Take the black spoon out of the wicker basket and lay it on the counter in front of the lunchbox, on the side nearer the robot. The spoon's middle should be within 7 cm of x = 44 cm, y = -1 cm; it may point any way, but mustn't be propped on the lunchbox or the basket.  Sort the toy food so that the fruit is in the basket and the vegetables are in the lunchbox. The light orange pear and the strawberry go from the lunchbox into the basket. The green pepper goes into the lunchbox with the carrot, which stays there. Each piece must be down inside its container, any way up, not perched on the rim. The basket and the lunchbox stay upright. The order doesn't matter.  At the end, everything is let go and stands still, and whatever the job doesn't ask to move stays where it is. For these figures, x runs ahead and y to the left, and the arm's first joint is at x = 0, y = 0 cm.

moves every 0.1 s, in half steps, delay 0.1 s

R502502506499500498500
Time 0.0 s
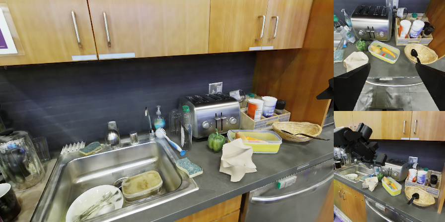C520 R633541386475564572594499534087

R507512520494502495500
R516524538488504491500
R525536556482504486500
R536550571477506483500
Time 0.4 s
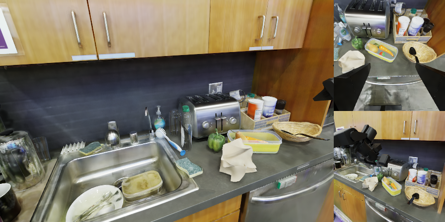C520 R636545393480571568595496532087

R548562579471506482500
R559576581469506483500
R569588581468506484500
R577598575465504487500
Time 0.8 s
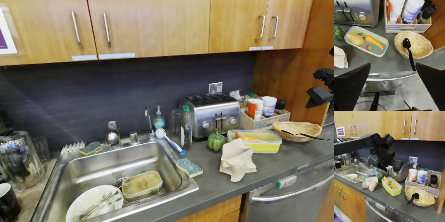C520 R647560409492585552595491530087

R584604567463504488500
R584606554464504492500
R581602541466504495500
R575594529470504497500
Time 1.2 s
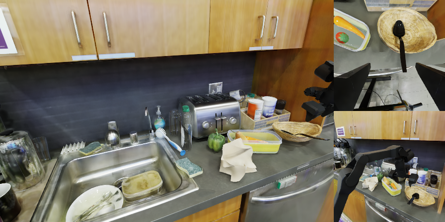C520 R664582420498596528595493529087

R562580518476502498500
R546560511483500501500
R526536505490500500500
R510512503
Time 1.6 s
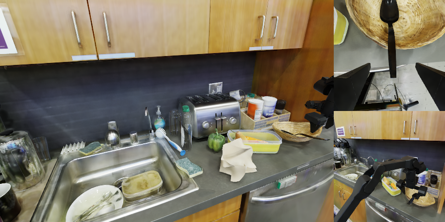C520 R674595423499599515596497529087

hold
hold
hold
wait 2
R500508500498500501460
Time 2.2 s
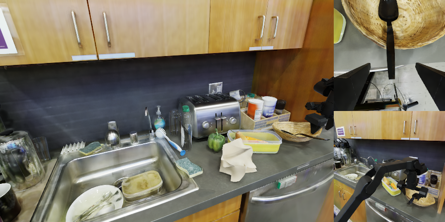C520 R674595423499599515596497529087

R500520503496500501460
R498526501493500500475
R498526501493500500500
R498522501496500501509
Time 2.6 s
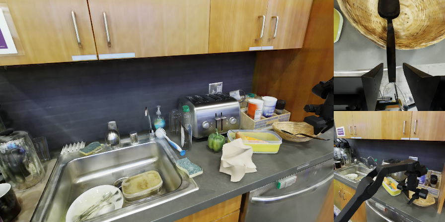C520 R674599423498599511596498529049

R498522501496500501500
R498524501494500502500
R498526501493498500500
R500518503
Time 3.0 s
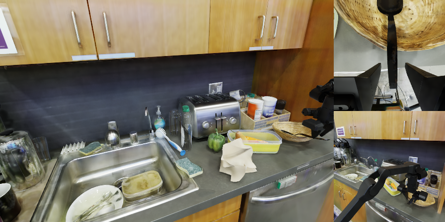C520 R674604423498600508596500529046

R500512503
R500508500
R500508500
R500504500500500500460
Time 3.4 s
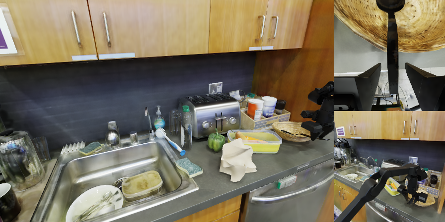C520 R674606423498600507596500529046

R500500500500500500460
R500500500500500500469
R500500500500500500484
R500500500500500500484
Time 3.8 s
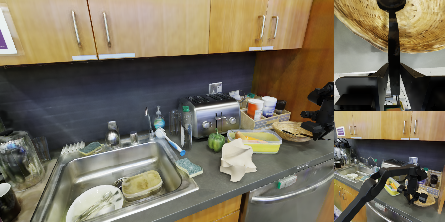C520 R674606423498600507596500530017

R500500500500500500484
R499490498503494500490
R498482494504488502490
R499468488505480504490
R495460484506472505490
R493454478509466506490
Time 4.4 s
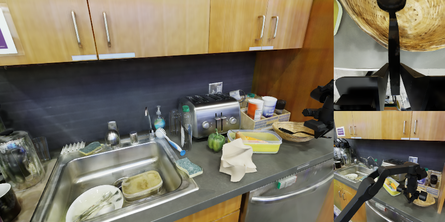C520 R673601421495599510591501541017

R492452473509464506490
R491454469509464506490
R490454467509464506490
R490454467510462507490
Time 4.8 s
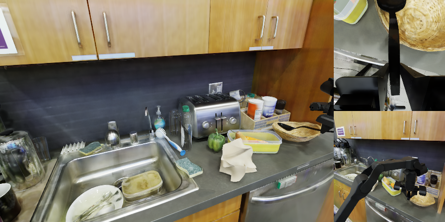C520 R671591415487598514578501563017

R492454466510462507490
R493460470509468506490
R492466473506472505490
R495482486502484503490
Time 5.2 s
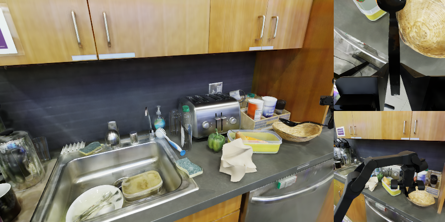C520 R670583410479596516562500579017

R499492496
hold
hold
hold
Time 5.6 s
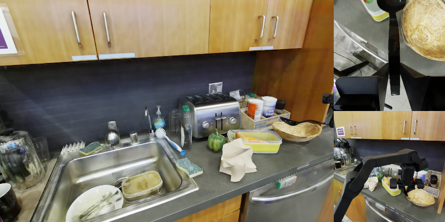C520 R670582409478596516559500581017

hold
R491506502500494500490
R469522506501480502490
R442544509502460506490
R419562506503444510490
R407570500504436512490
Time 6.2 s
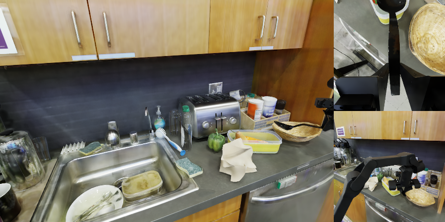C520 R660589410471595511539501592017

R404572493507436512490
R410566488507440512490
R429552486507452512490
R456532491504470509490
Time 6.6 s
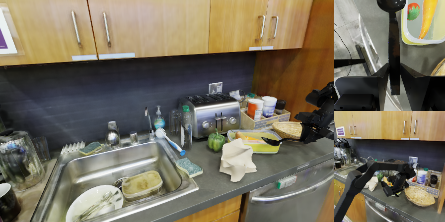C520 R644601408460592502502499600017

R482512496502488503490
hold
hold
hold
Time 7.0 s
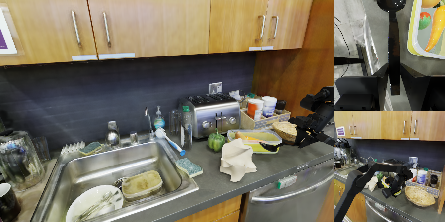C520 R640604407458591499493498600017

hold
R503510500
R504520502
R504526502
R504526502
R504526502
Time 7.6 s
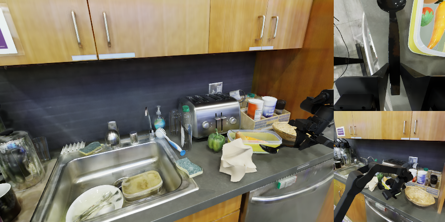C520 R641608407458591499494498600017

R505524504
R504524502
R504526502
R501526502
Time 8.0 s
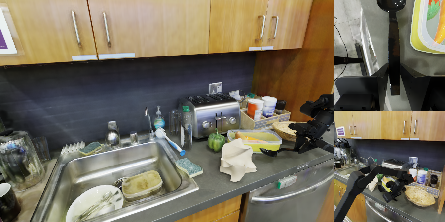C520 R642613408458591499494498600017

R501524502
R500526500
R500526500
R500518500
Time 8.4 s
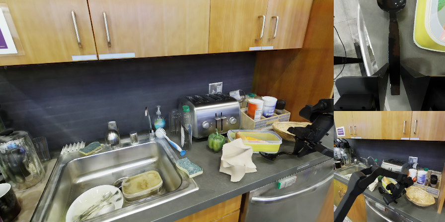C520 R642618408458591499494498600017

R500512500
R500506500500500500525
R500504500500500500525
R500502500500500500522
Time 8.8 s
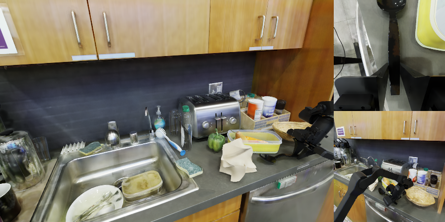C520 R642619408458591500494498600039

hold
hold
hold
hold
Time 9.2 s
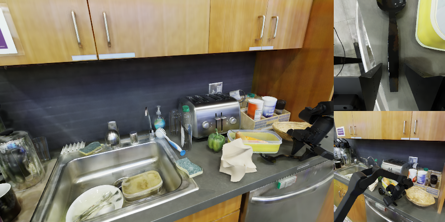C520 R642619408458591499494498600040

hold
R499480498501508502500
R498460497503514500500
R476432501506524501505
R452416503508532501505
R441416505508534501500
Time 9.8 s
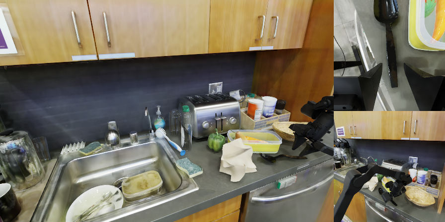C520 R638608408458590509509494599044

R443424508508532501500
R466458505506518501500
R488486501503506500500
hold
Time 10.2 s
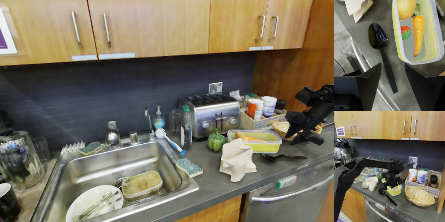C520 R630598409460590519523490597044

hold
hold
hold
R479496516503502500500
R423486548513504500500
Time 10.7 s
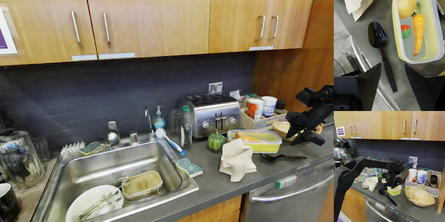C520 R630598410461590519522489597044

R358470578527506502500
R309458580532508509500
R308454558531508514500
R362466530520506513500
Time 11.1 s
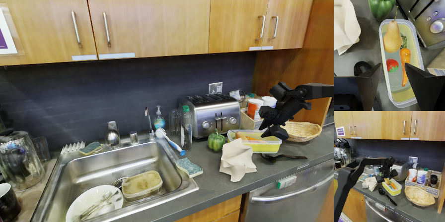C520 R596592424458583538528472592044

R440486510508504507500
R492496506
R504502502
hold
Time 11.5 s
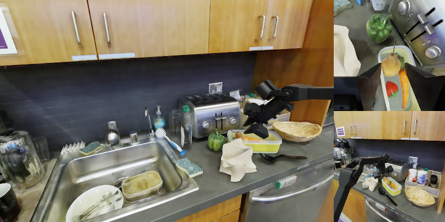C520 R589590425457580541530470590044

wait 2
R495508506
R488514511501502502500
R484520512501504502500
R485520514502506503500
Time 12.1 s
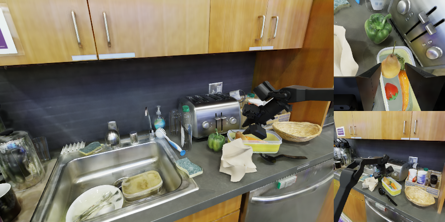C520 R587593427457580542531469590044

R487520512
R487520512
R487520512
R487520512
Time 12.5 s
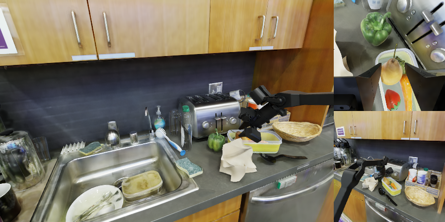C520 R584597429457579543533469589044

R490516510
R493514508
R496508505
R498504504
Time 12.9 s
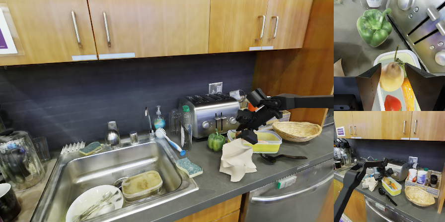C520 R583600431457579543533469589044

R500500503500502500460
R498498501500502500460
R500500500500500500470
R500500500500500500476
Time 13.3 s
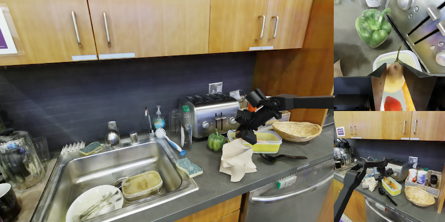C520 R582600431457579544533469589025

R500500500500500500476
R500500500500500500476
R501484502501504502490
R501466504501508502490
R514444509504512502490
R528428511505516504490
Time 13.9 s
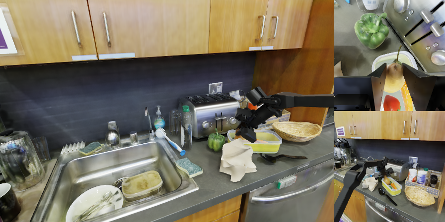C520 R583595432458578546537468587025

R555428513505520504490
R573428517505522504490
R582430518505522504490
R585432519505520504490
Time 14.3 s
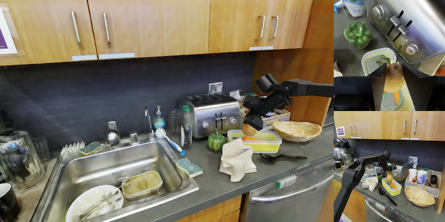C520 R596581436464576555550467580025

R583432517505520504490
R582432518505522504490
R571438514505518504490
R561446511505516504490
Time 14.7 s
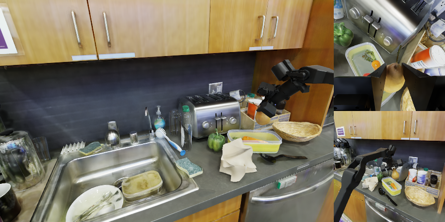C520 R612567440471573562562465570025

R532470506501508502490
R511490502
hold
hold
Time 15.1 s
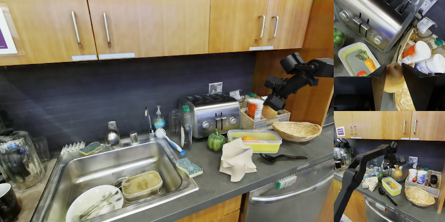C520 R616564440472572564565465568025

hold
hold
R530518520497512500490
R606562563493542500490
R697614597488576504490
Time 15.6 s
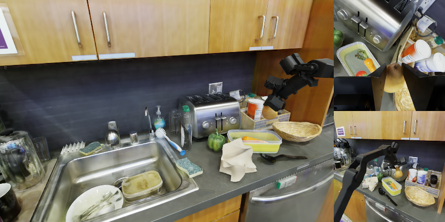C520 R623568445478573565571466562025

R758646598486594505490
R751640566488588504490
R677596531492560503490
R573538510498526501490
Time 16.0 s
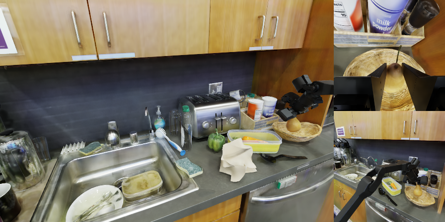C520 R671595459516579560595470513025

R510504503
R494498502
R497498500
R502500499
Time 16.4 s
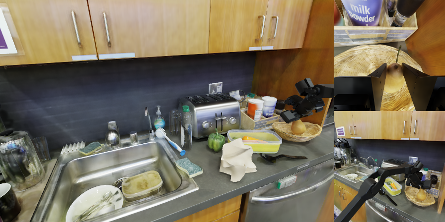C520 R671596459516578560595471512025

hold
hold
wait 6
R502512499
R502522499
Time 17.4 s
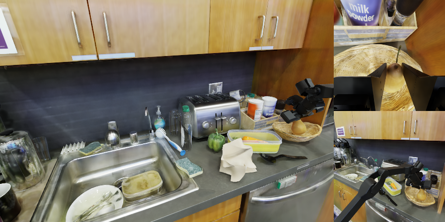C520 R671596459516578560595471512025

R500520500
R500514500
R500502500500500500520
R500500500500500500520
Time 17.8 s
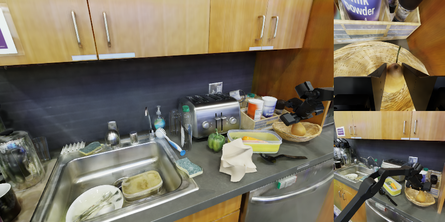C520 R672599459517578560595471512025

R501498502500500500518
hold
hold
hold
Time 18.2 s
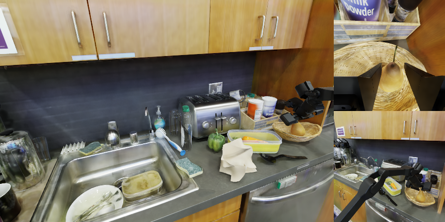C520 R672599459517578560595471512042

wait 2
R494490495500502507500
R484480492501502514500
R472466486501502527517
R467456483499504536517
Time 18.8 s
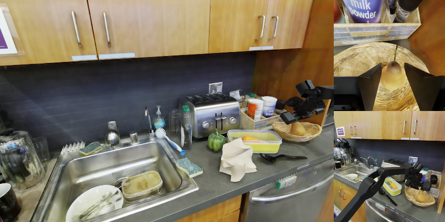C520 R670597458512579560597477511047

R467454483501504537507
R468456484503502533500
R483478491502502519500
R495494496499500506500
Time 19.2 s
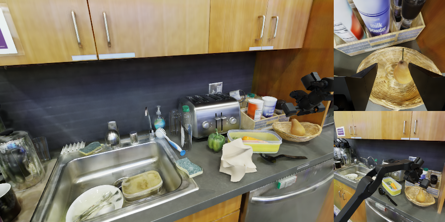C520 R663588455495579561600500508059

hold
hold
hold
hold
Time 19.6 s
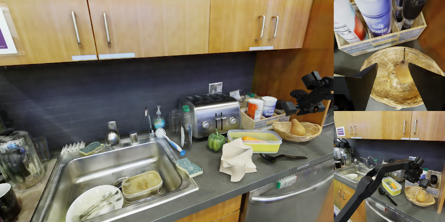C520 R663588455494580560600501508059

R473508491494500505500
R407524467481500515500
R330542431466498521500
R285552395453498523500
R291548370449500519500
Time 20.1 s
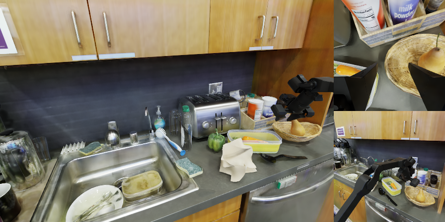C520 R635594442485589543599513507059

R333536373456504511500
R398522412471504505500
R461508462488502501500
R495500494
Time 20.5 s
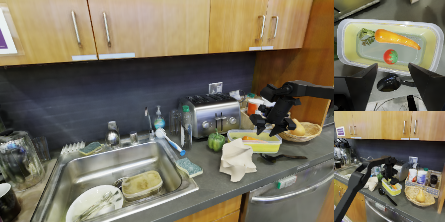C520 R611599424482596523598519502059

hold
hold
hold
hold
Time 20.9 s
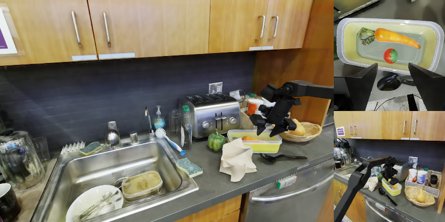C520 R612599424482595523598519501059

R497510502497500500500
R495520506
R493524508498498501500
R493526508
R493524508497498502500
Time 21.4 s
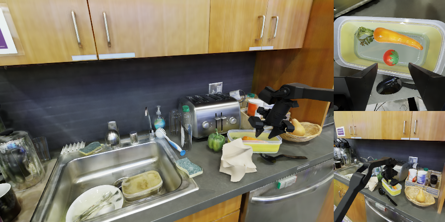C520 R611603426481596522598519501059

R493526508
R492524509
R494524509
R494524509
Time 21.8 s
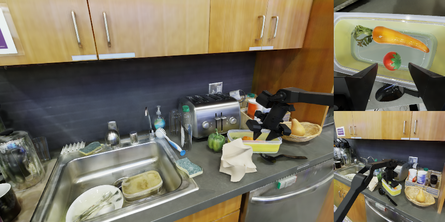C520 R610608427480596521598520502059

R494524509
R495522506
R496516505
R498510504
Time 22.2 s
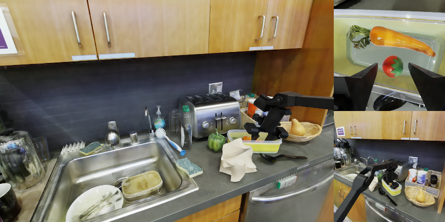C520 R609612429480596521598520502059

R500506503
R498504501500500500460
R498502501501500502460
R500502500500500500460
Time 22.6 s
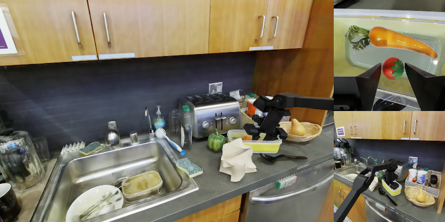C520 R608613429480596521598520502034

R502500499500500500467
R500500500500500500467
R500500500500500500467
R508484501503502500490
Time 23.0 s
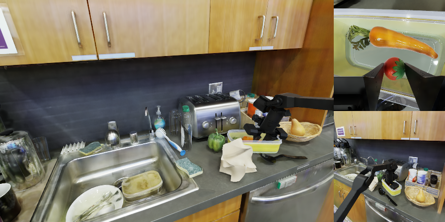C520 R608613429480596521598520502034

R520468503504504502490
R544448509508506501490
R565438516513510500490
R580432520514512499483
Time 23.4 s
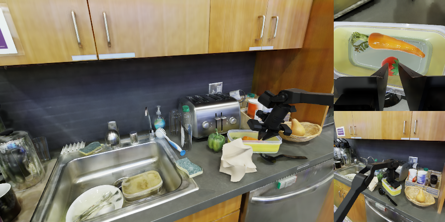C520 R616604431480594527598521499000

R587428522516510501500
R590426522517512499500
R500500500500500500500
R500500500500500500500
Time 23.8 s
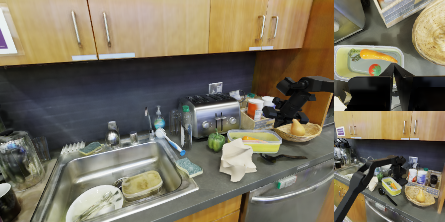C520 R630593435483591537598521494000

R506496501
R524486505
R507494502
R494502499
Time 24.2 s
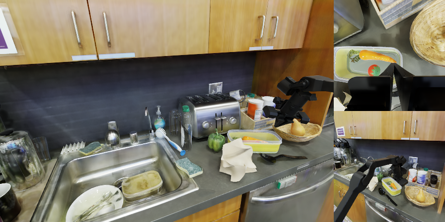C520 R629593434482592536598521495000

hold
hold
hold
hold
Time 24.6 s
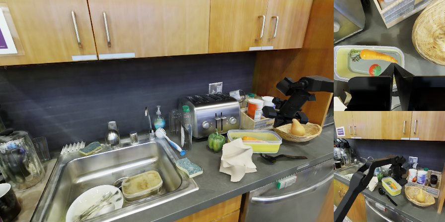C520 R629593434482592536598521495000

R490504493497498500540
R479508489497498500540
R473508488496496498540
R473510488496496498528
R481504492497498500511
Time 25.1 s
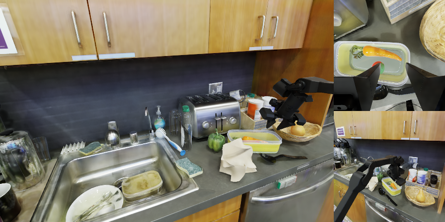C520 R624595432482593533598520497053

R483506491497498500506
R483504491497498500500
R480506490496498498500
R483506491
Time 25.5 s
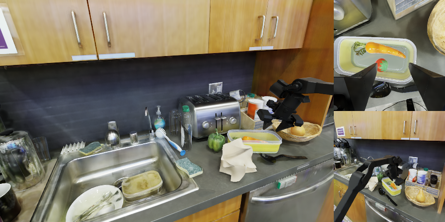C520 R621596430482593531598520498060

R485504494497498500500
R487504492
R488502494
R488504494499498498500
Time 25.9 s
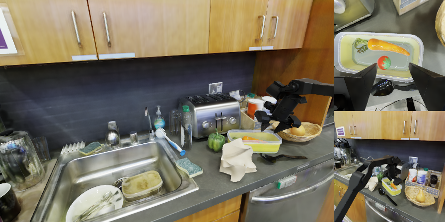C520 R618597429482594529598519498060

R488502494
R489502496499498498500
R492504496
R492502496
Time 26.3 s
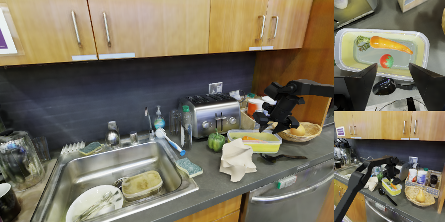C520 R616597428482594528598518500060

R492500496497500500500
R492502496
R493500498
R492504496500498500500
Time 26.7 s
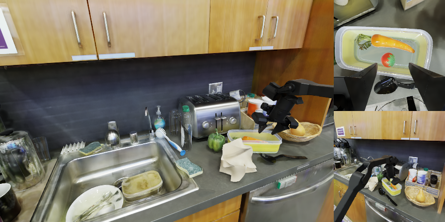C520 R615598427483595527598518499060

R494504495
R494502495497498500500
R492500496
R492502496
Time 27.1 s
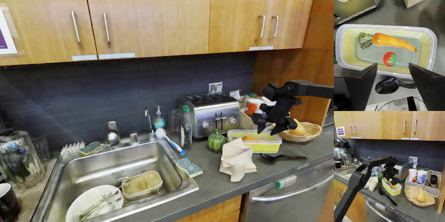C520 R613598426483595526598518500060

R493502498
R496502498
hold
hold
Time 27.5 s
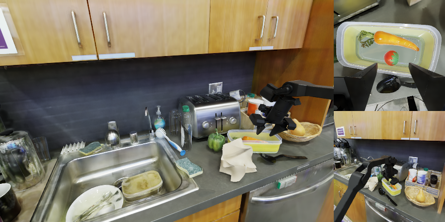C520 R612599426483595525598518500060

hold
hold
R498508504499498498500
R496520505
R496526505496498498500
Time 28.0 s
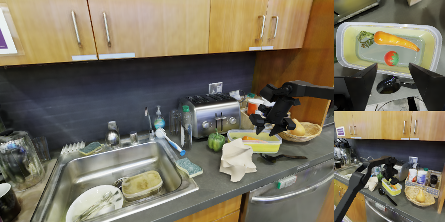C520 R612600426483595525598518500060

R498528507
R498516507
R498514504
R498516504
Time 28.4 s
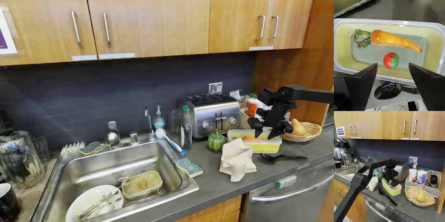C520 R612604427483596523599517500060

R498520504500498500500
R498518504
R498516504497498500500
R498514504
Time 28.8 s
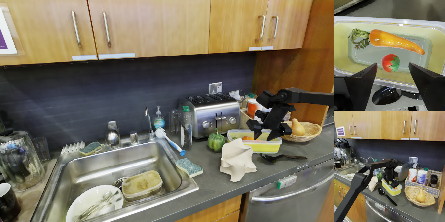C520 R611608428483596523599517501060

R497512502
R497508502
R498510501
R500510503
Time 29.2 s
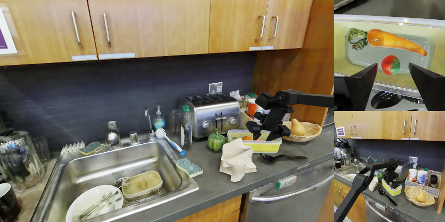C520 R611610429483596522599517501060

R500510503
R497510502
R497508502
R497510502
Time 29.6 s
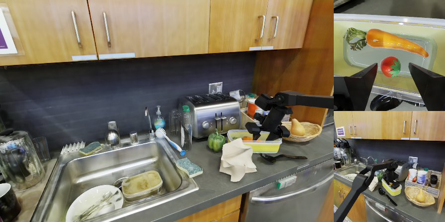C520 R611611429483596522599517501060

R498510501
R498510501
R498510501
R498508501
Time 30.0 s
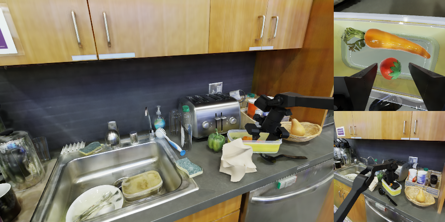C520 R611613429483596522599517501060

R498508501
R498506501
R497506502
hold
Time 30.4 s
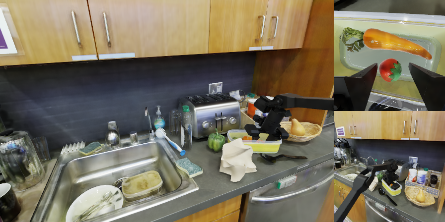C520 R611614430483596522599517501060

hold
hold
hold
R498502497497500500500
R496504495
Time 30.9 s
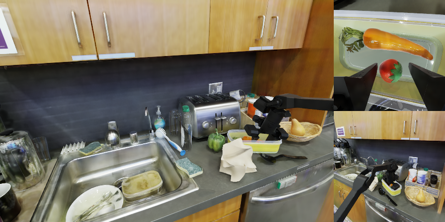C520 R610614430484596522599517501060

R494502495497498500500
R495504494
R496500495498498501500
R498502497498500501460
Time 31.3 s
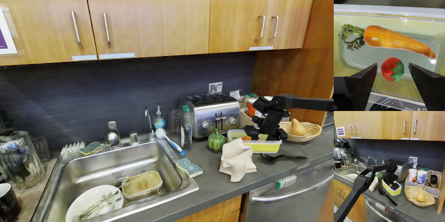C520 R610615429483597520599517502060

R497498500498498501460
R500500500500500500460
R500500500500500500463
R500500500500500500463
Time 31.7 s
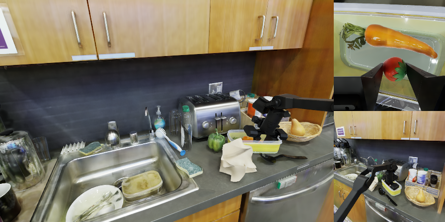C520 R609615428483597520598517502038

R500500500500500500463
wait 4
R508484501503502500490
R516466505507504502490
R538446517512508503490
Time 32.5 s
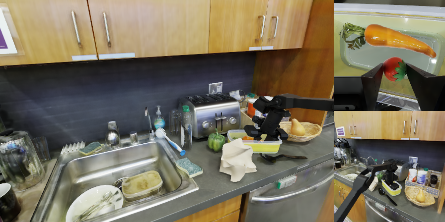C520 R611612429482596521598518501038

R558436526517512502490
R575430533520514503490
R582426538521514504490
R582426538521514504490
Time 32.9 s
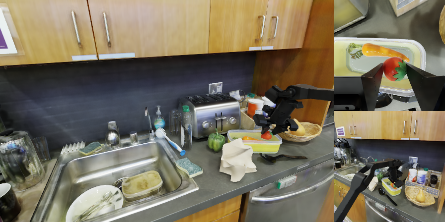C520 R624599435483592535598520495038

R582424538521514504490
R571432534518512504490
R562438528516510505490
R535466516510506503490
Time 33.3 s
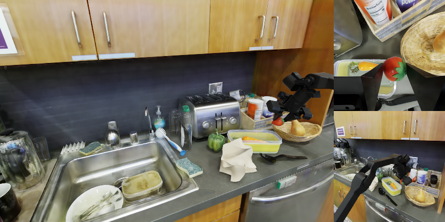C520 R639586442484587547596524488038

R510488507
hold
hold
hold
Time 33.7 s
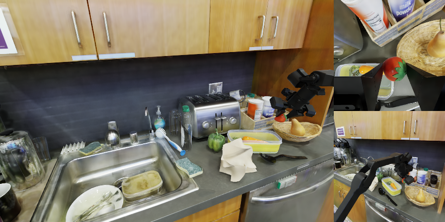C520 R640584443484586549596525488038

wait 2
R542548513490516500490
R622636525473546501490
R647662522467556503490
R588598506481534502490
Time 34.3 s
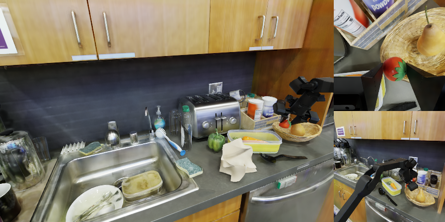C520 R660606446495592539590521461037

R518522501496508501490
R492492503
R498496501
hold
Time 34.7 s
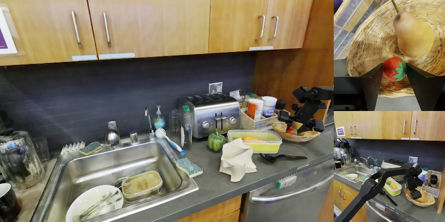C520 R661607446495592538589521459037

hold
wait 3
R499510498
R496520498
R498518497
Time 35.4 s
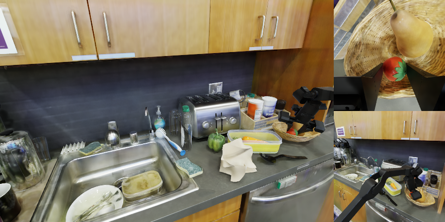C520 R661609446495593538589521459037

R500510500
R500502500500502500520
R500500500500502500520
R498500501500500500519
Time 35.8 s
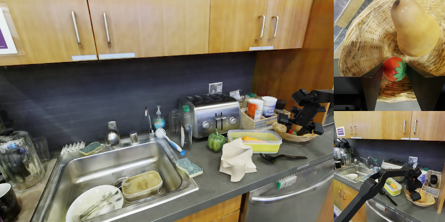C520 R660611446495593538589521459055

hold
hold
hold
hold
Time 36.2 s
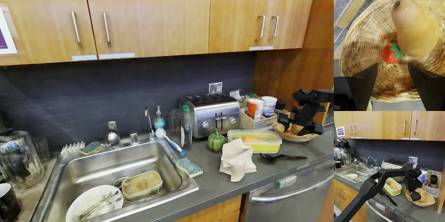C520 R660610446495592538589521459056

hold
R500480493503500500500
R496460485
R471432485508500501530
R448416487511500502530
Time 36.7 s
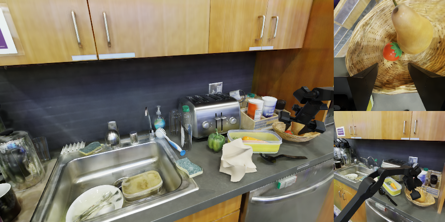C520 R660606444495592539589522459062

R431422492511500502517
R428432497510500503500
R457464500
R486488501
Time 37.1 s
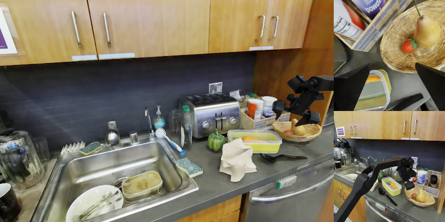C520 R645590443494589546588526461086

R506502501
hold
hold
hold
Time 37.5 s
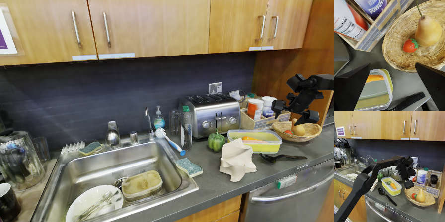C520 R647591443494589545588526460086

R481500502503494498500
R429502506508478491500
R360506504516456485500
R301510493523438480500
R265514472529428478500
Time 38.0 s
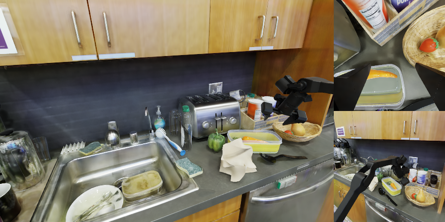C520 R622592443489585552597521488086

R250510446533426477500
R258510423534430479500
R287504411532438483500
R336502416526450488500
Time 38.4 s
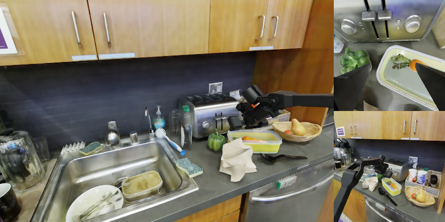C520 R574594429471574560592504540086

R402500444517470492500
R463500478508488497500
R496500498
R504500502
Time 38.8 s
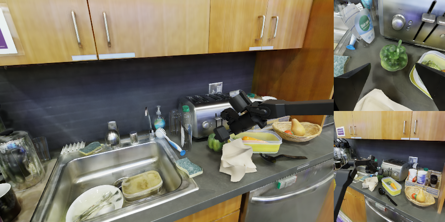C520 R562595422465571561586498552086

hold
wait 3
R498510507
R492516516498498501500
R488520517
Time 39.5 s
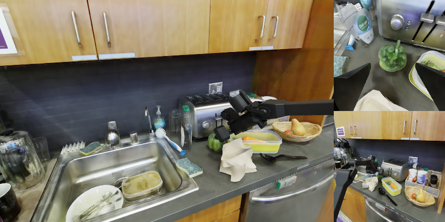C520 R561596424465571561586498552086

R489518518498496501500
R491520517
R491518517500496500500
R488520517
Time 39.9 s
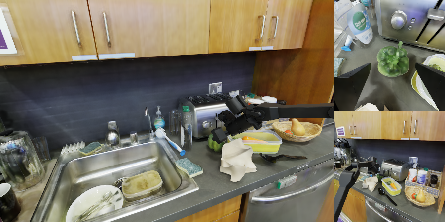C520 R560600427463571559584499554086

R488520517
R489520518
R489520518
R490516513
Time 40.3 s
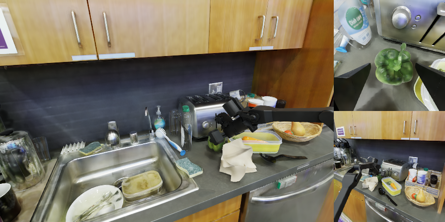C520 R557604431463571559584499554086

R492514509
R495508506
R498506504
R498504501500498500460
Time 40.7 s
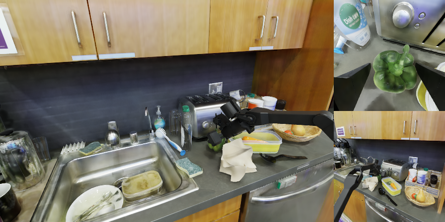C520 R557606432463571559584499554086

R497502500500498500460
R497500500500500500460
R499500498500500500460
R500502500500500500460
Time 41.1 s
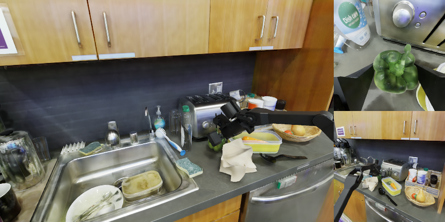C520 R557606432463571559584499555068

R500500500500500500460
R506482501501500502490
R510464500502498503490
R525438503504494505490
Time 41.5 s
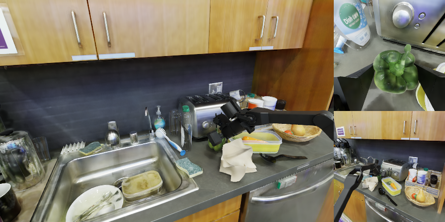C520 R557603432462571559584499555068

R536420508503494508490
R552412516504492509490
R560410520506492508490
R557422519506492508490
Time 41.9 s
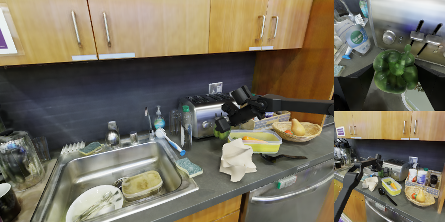C520 R566586435454566559581503559068

R549430515505494506490
R526462508
R506486501
hold
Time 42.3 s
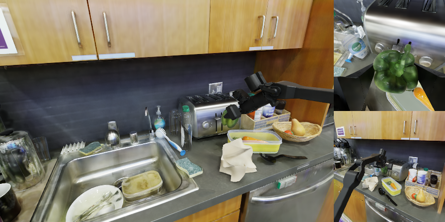C520 R573577438451564560579504561068

hold
hold
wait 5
R532530503491496494490
R593582500475488487490
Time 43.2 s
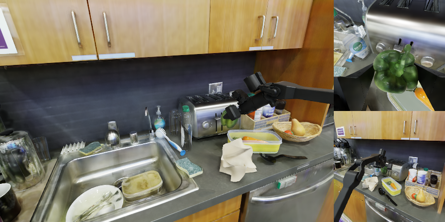C520 R574579437451565558579504562068

R614594494470486487490
R566554495482492493490
R511510494
R492492496
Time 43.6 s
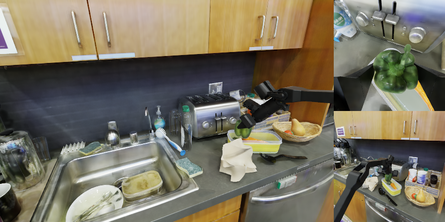C520 R589591437453575546575508565068

R499496498
hold
hold
hold
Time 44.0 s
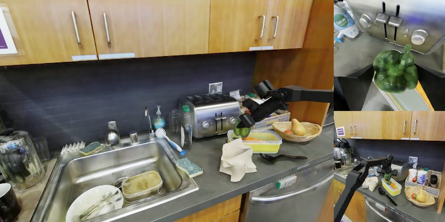C520 R589591437452575546575508566068

hold
R502508499
R500518497
R500526497
R499526496
R498524497
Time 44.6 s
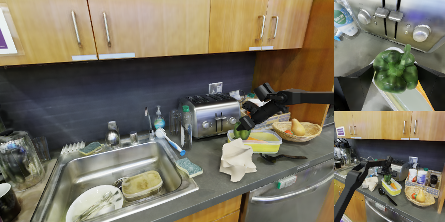C520 R589594436452575546575508566068

R498524497
R500522497
R500524497
R500524500
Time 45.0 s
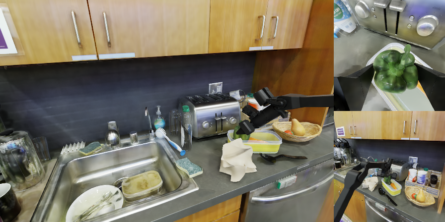C520 R589600435452575545575508566068

R500524500
R500518500
R500512500
R500508500500500500519
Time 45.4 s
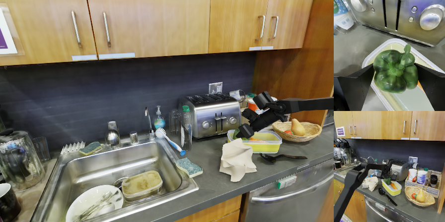C520 R589603435452575546575508566068

R500502500500500500519
R500502500500500500519
hold
hold
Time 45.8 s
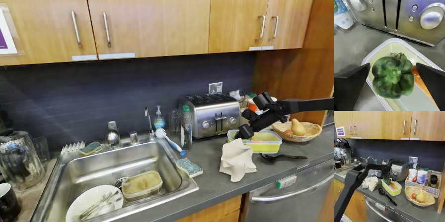C520 R588603435452575546575508566086

hold
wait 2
R505488496
R510474493
R516446485
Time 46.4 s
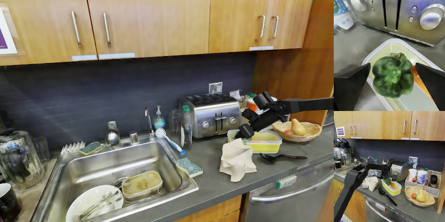C520 R589601434452575546575508566086

R521426481
R525412481
R526408478
R523420480
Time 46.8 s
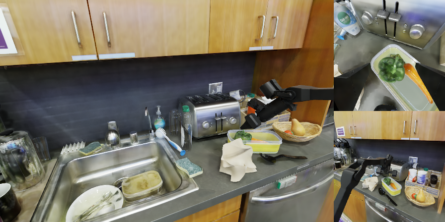C520 R594585431452575546575508565086

R518434484
R511464492
R503490498
R500502500
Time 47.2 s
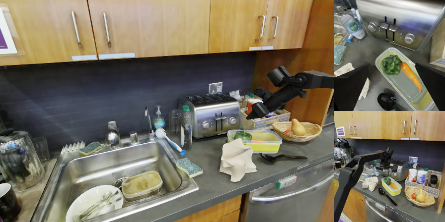C520 R596576429452574546575508565086

hold
hold
hold
hold
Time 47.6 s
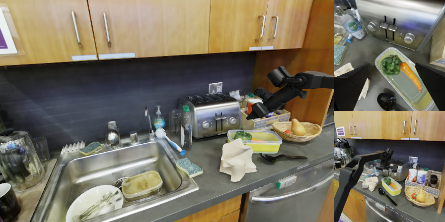C520 R596576429452575546575508565086

hold
hold
hold
hold
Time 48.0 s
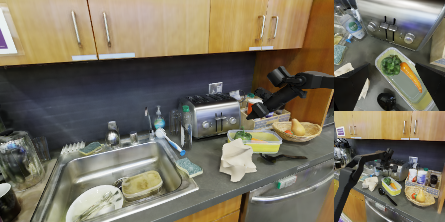C520 R596576429452575546575508565086

hold
hold
hold
hold
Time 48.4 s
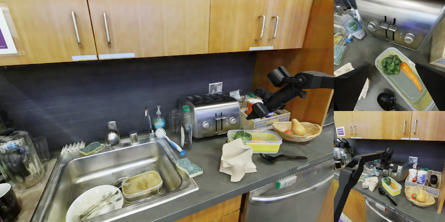C520 R596576429452575546575508565086

hold
hold
hold
hold
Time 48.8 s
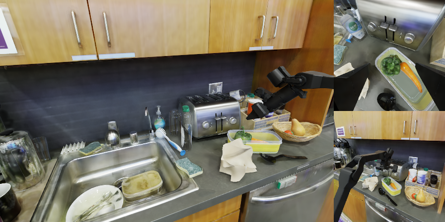C520 R596576429452575546575508565086

done
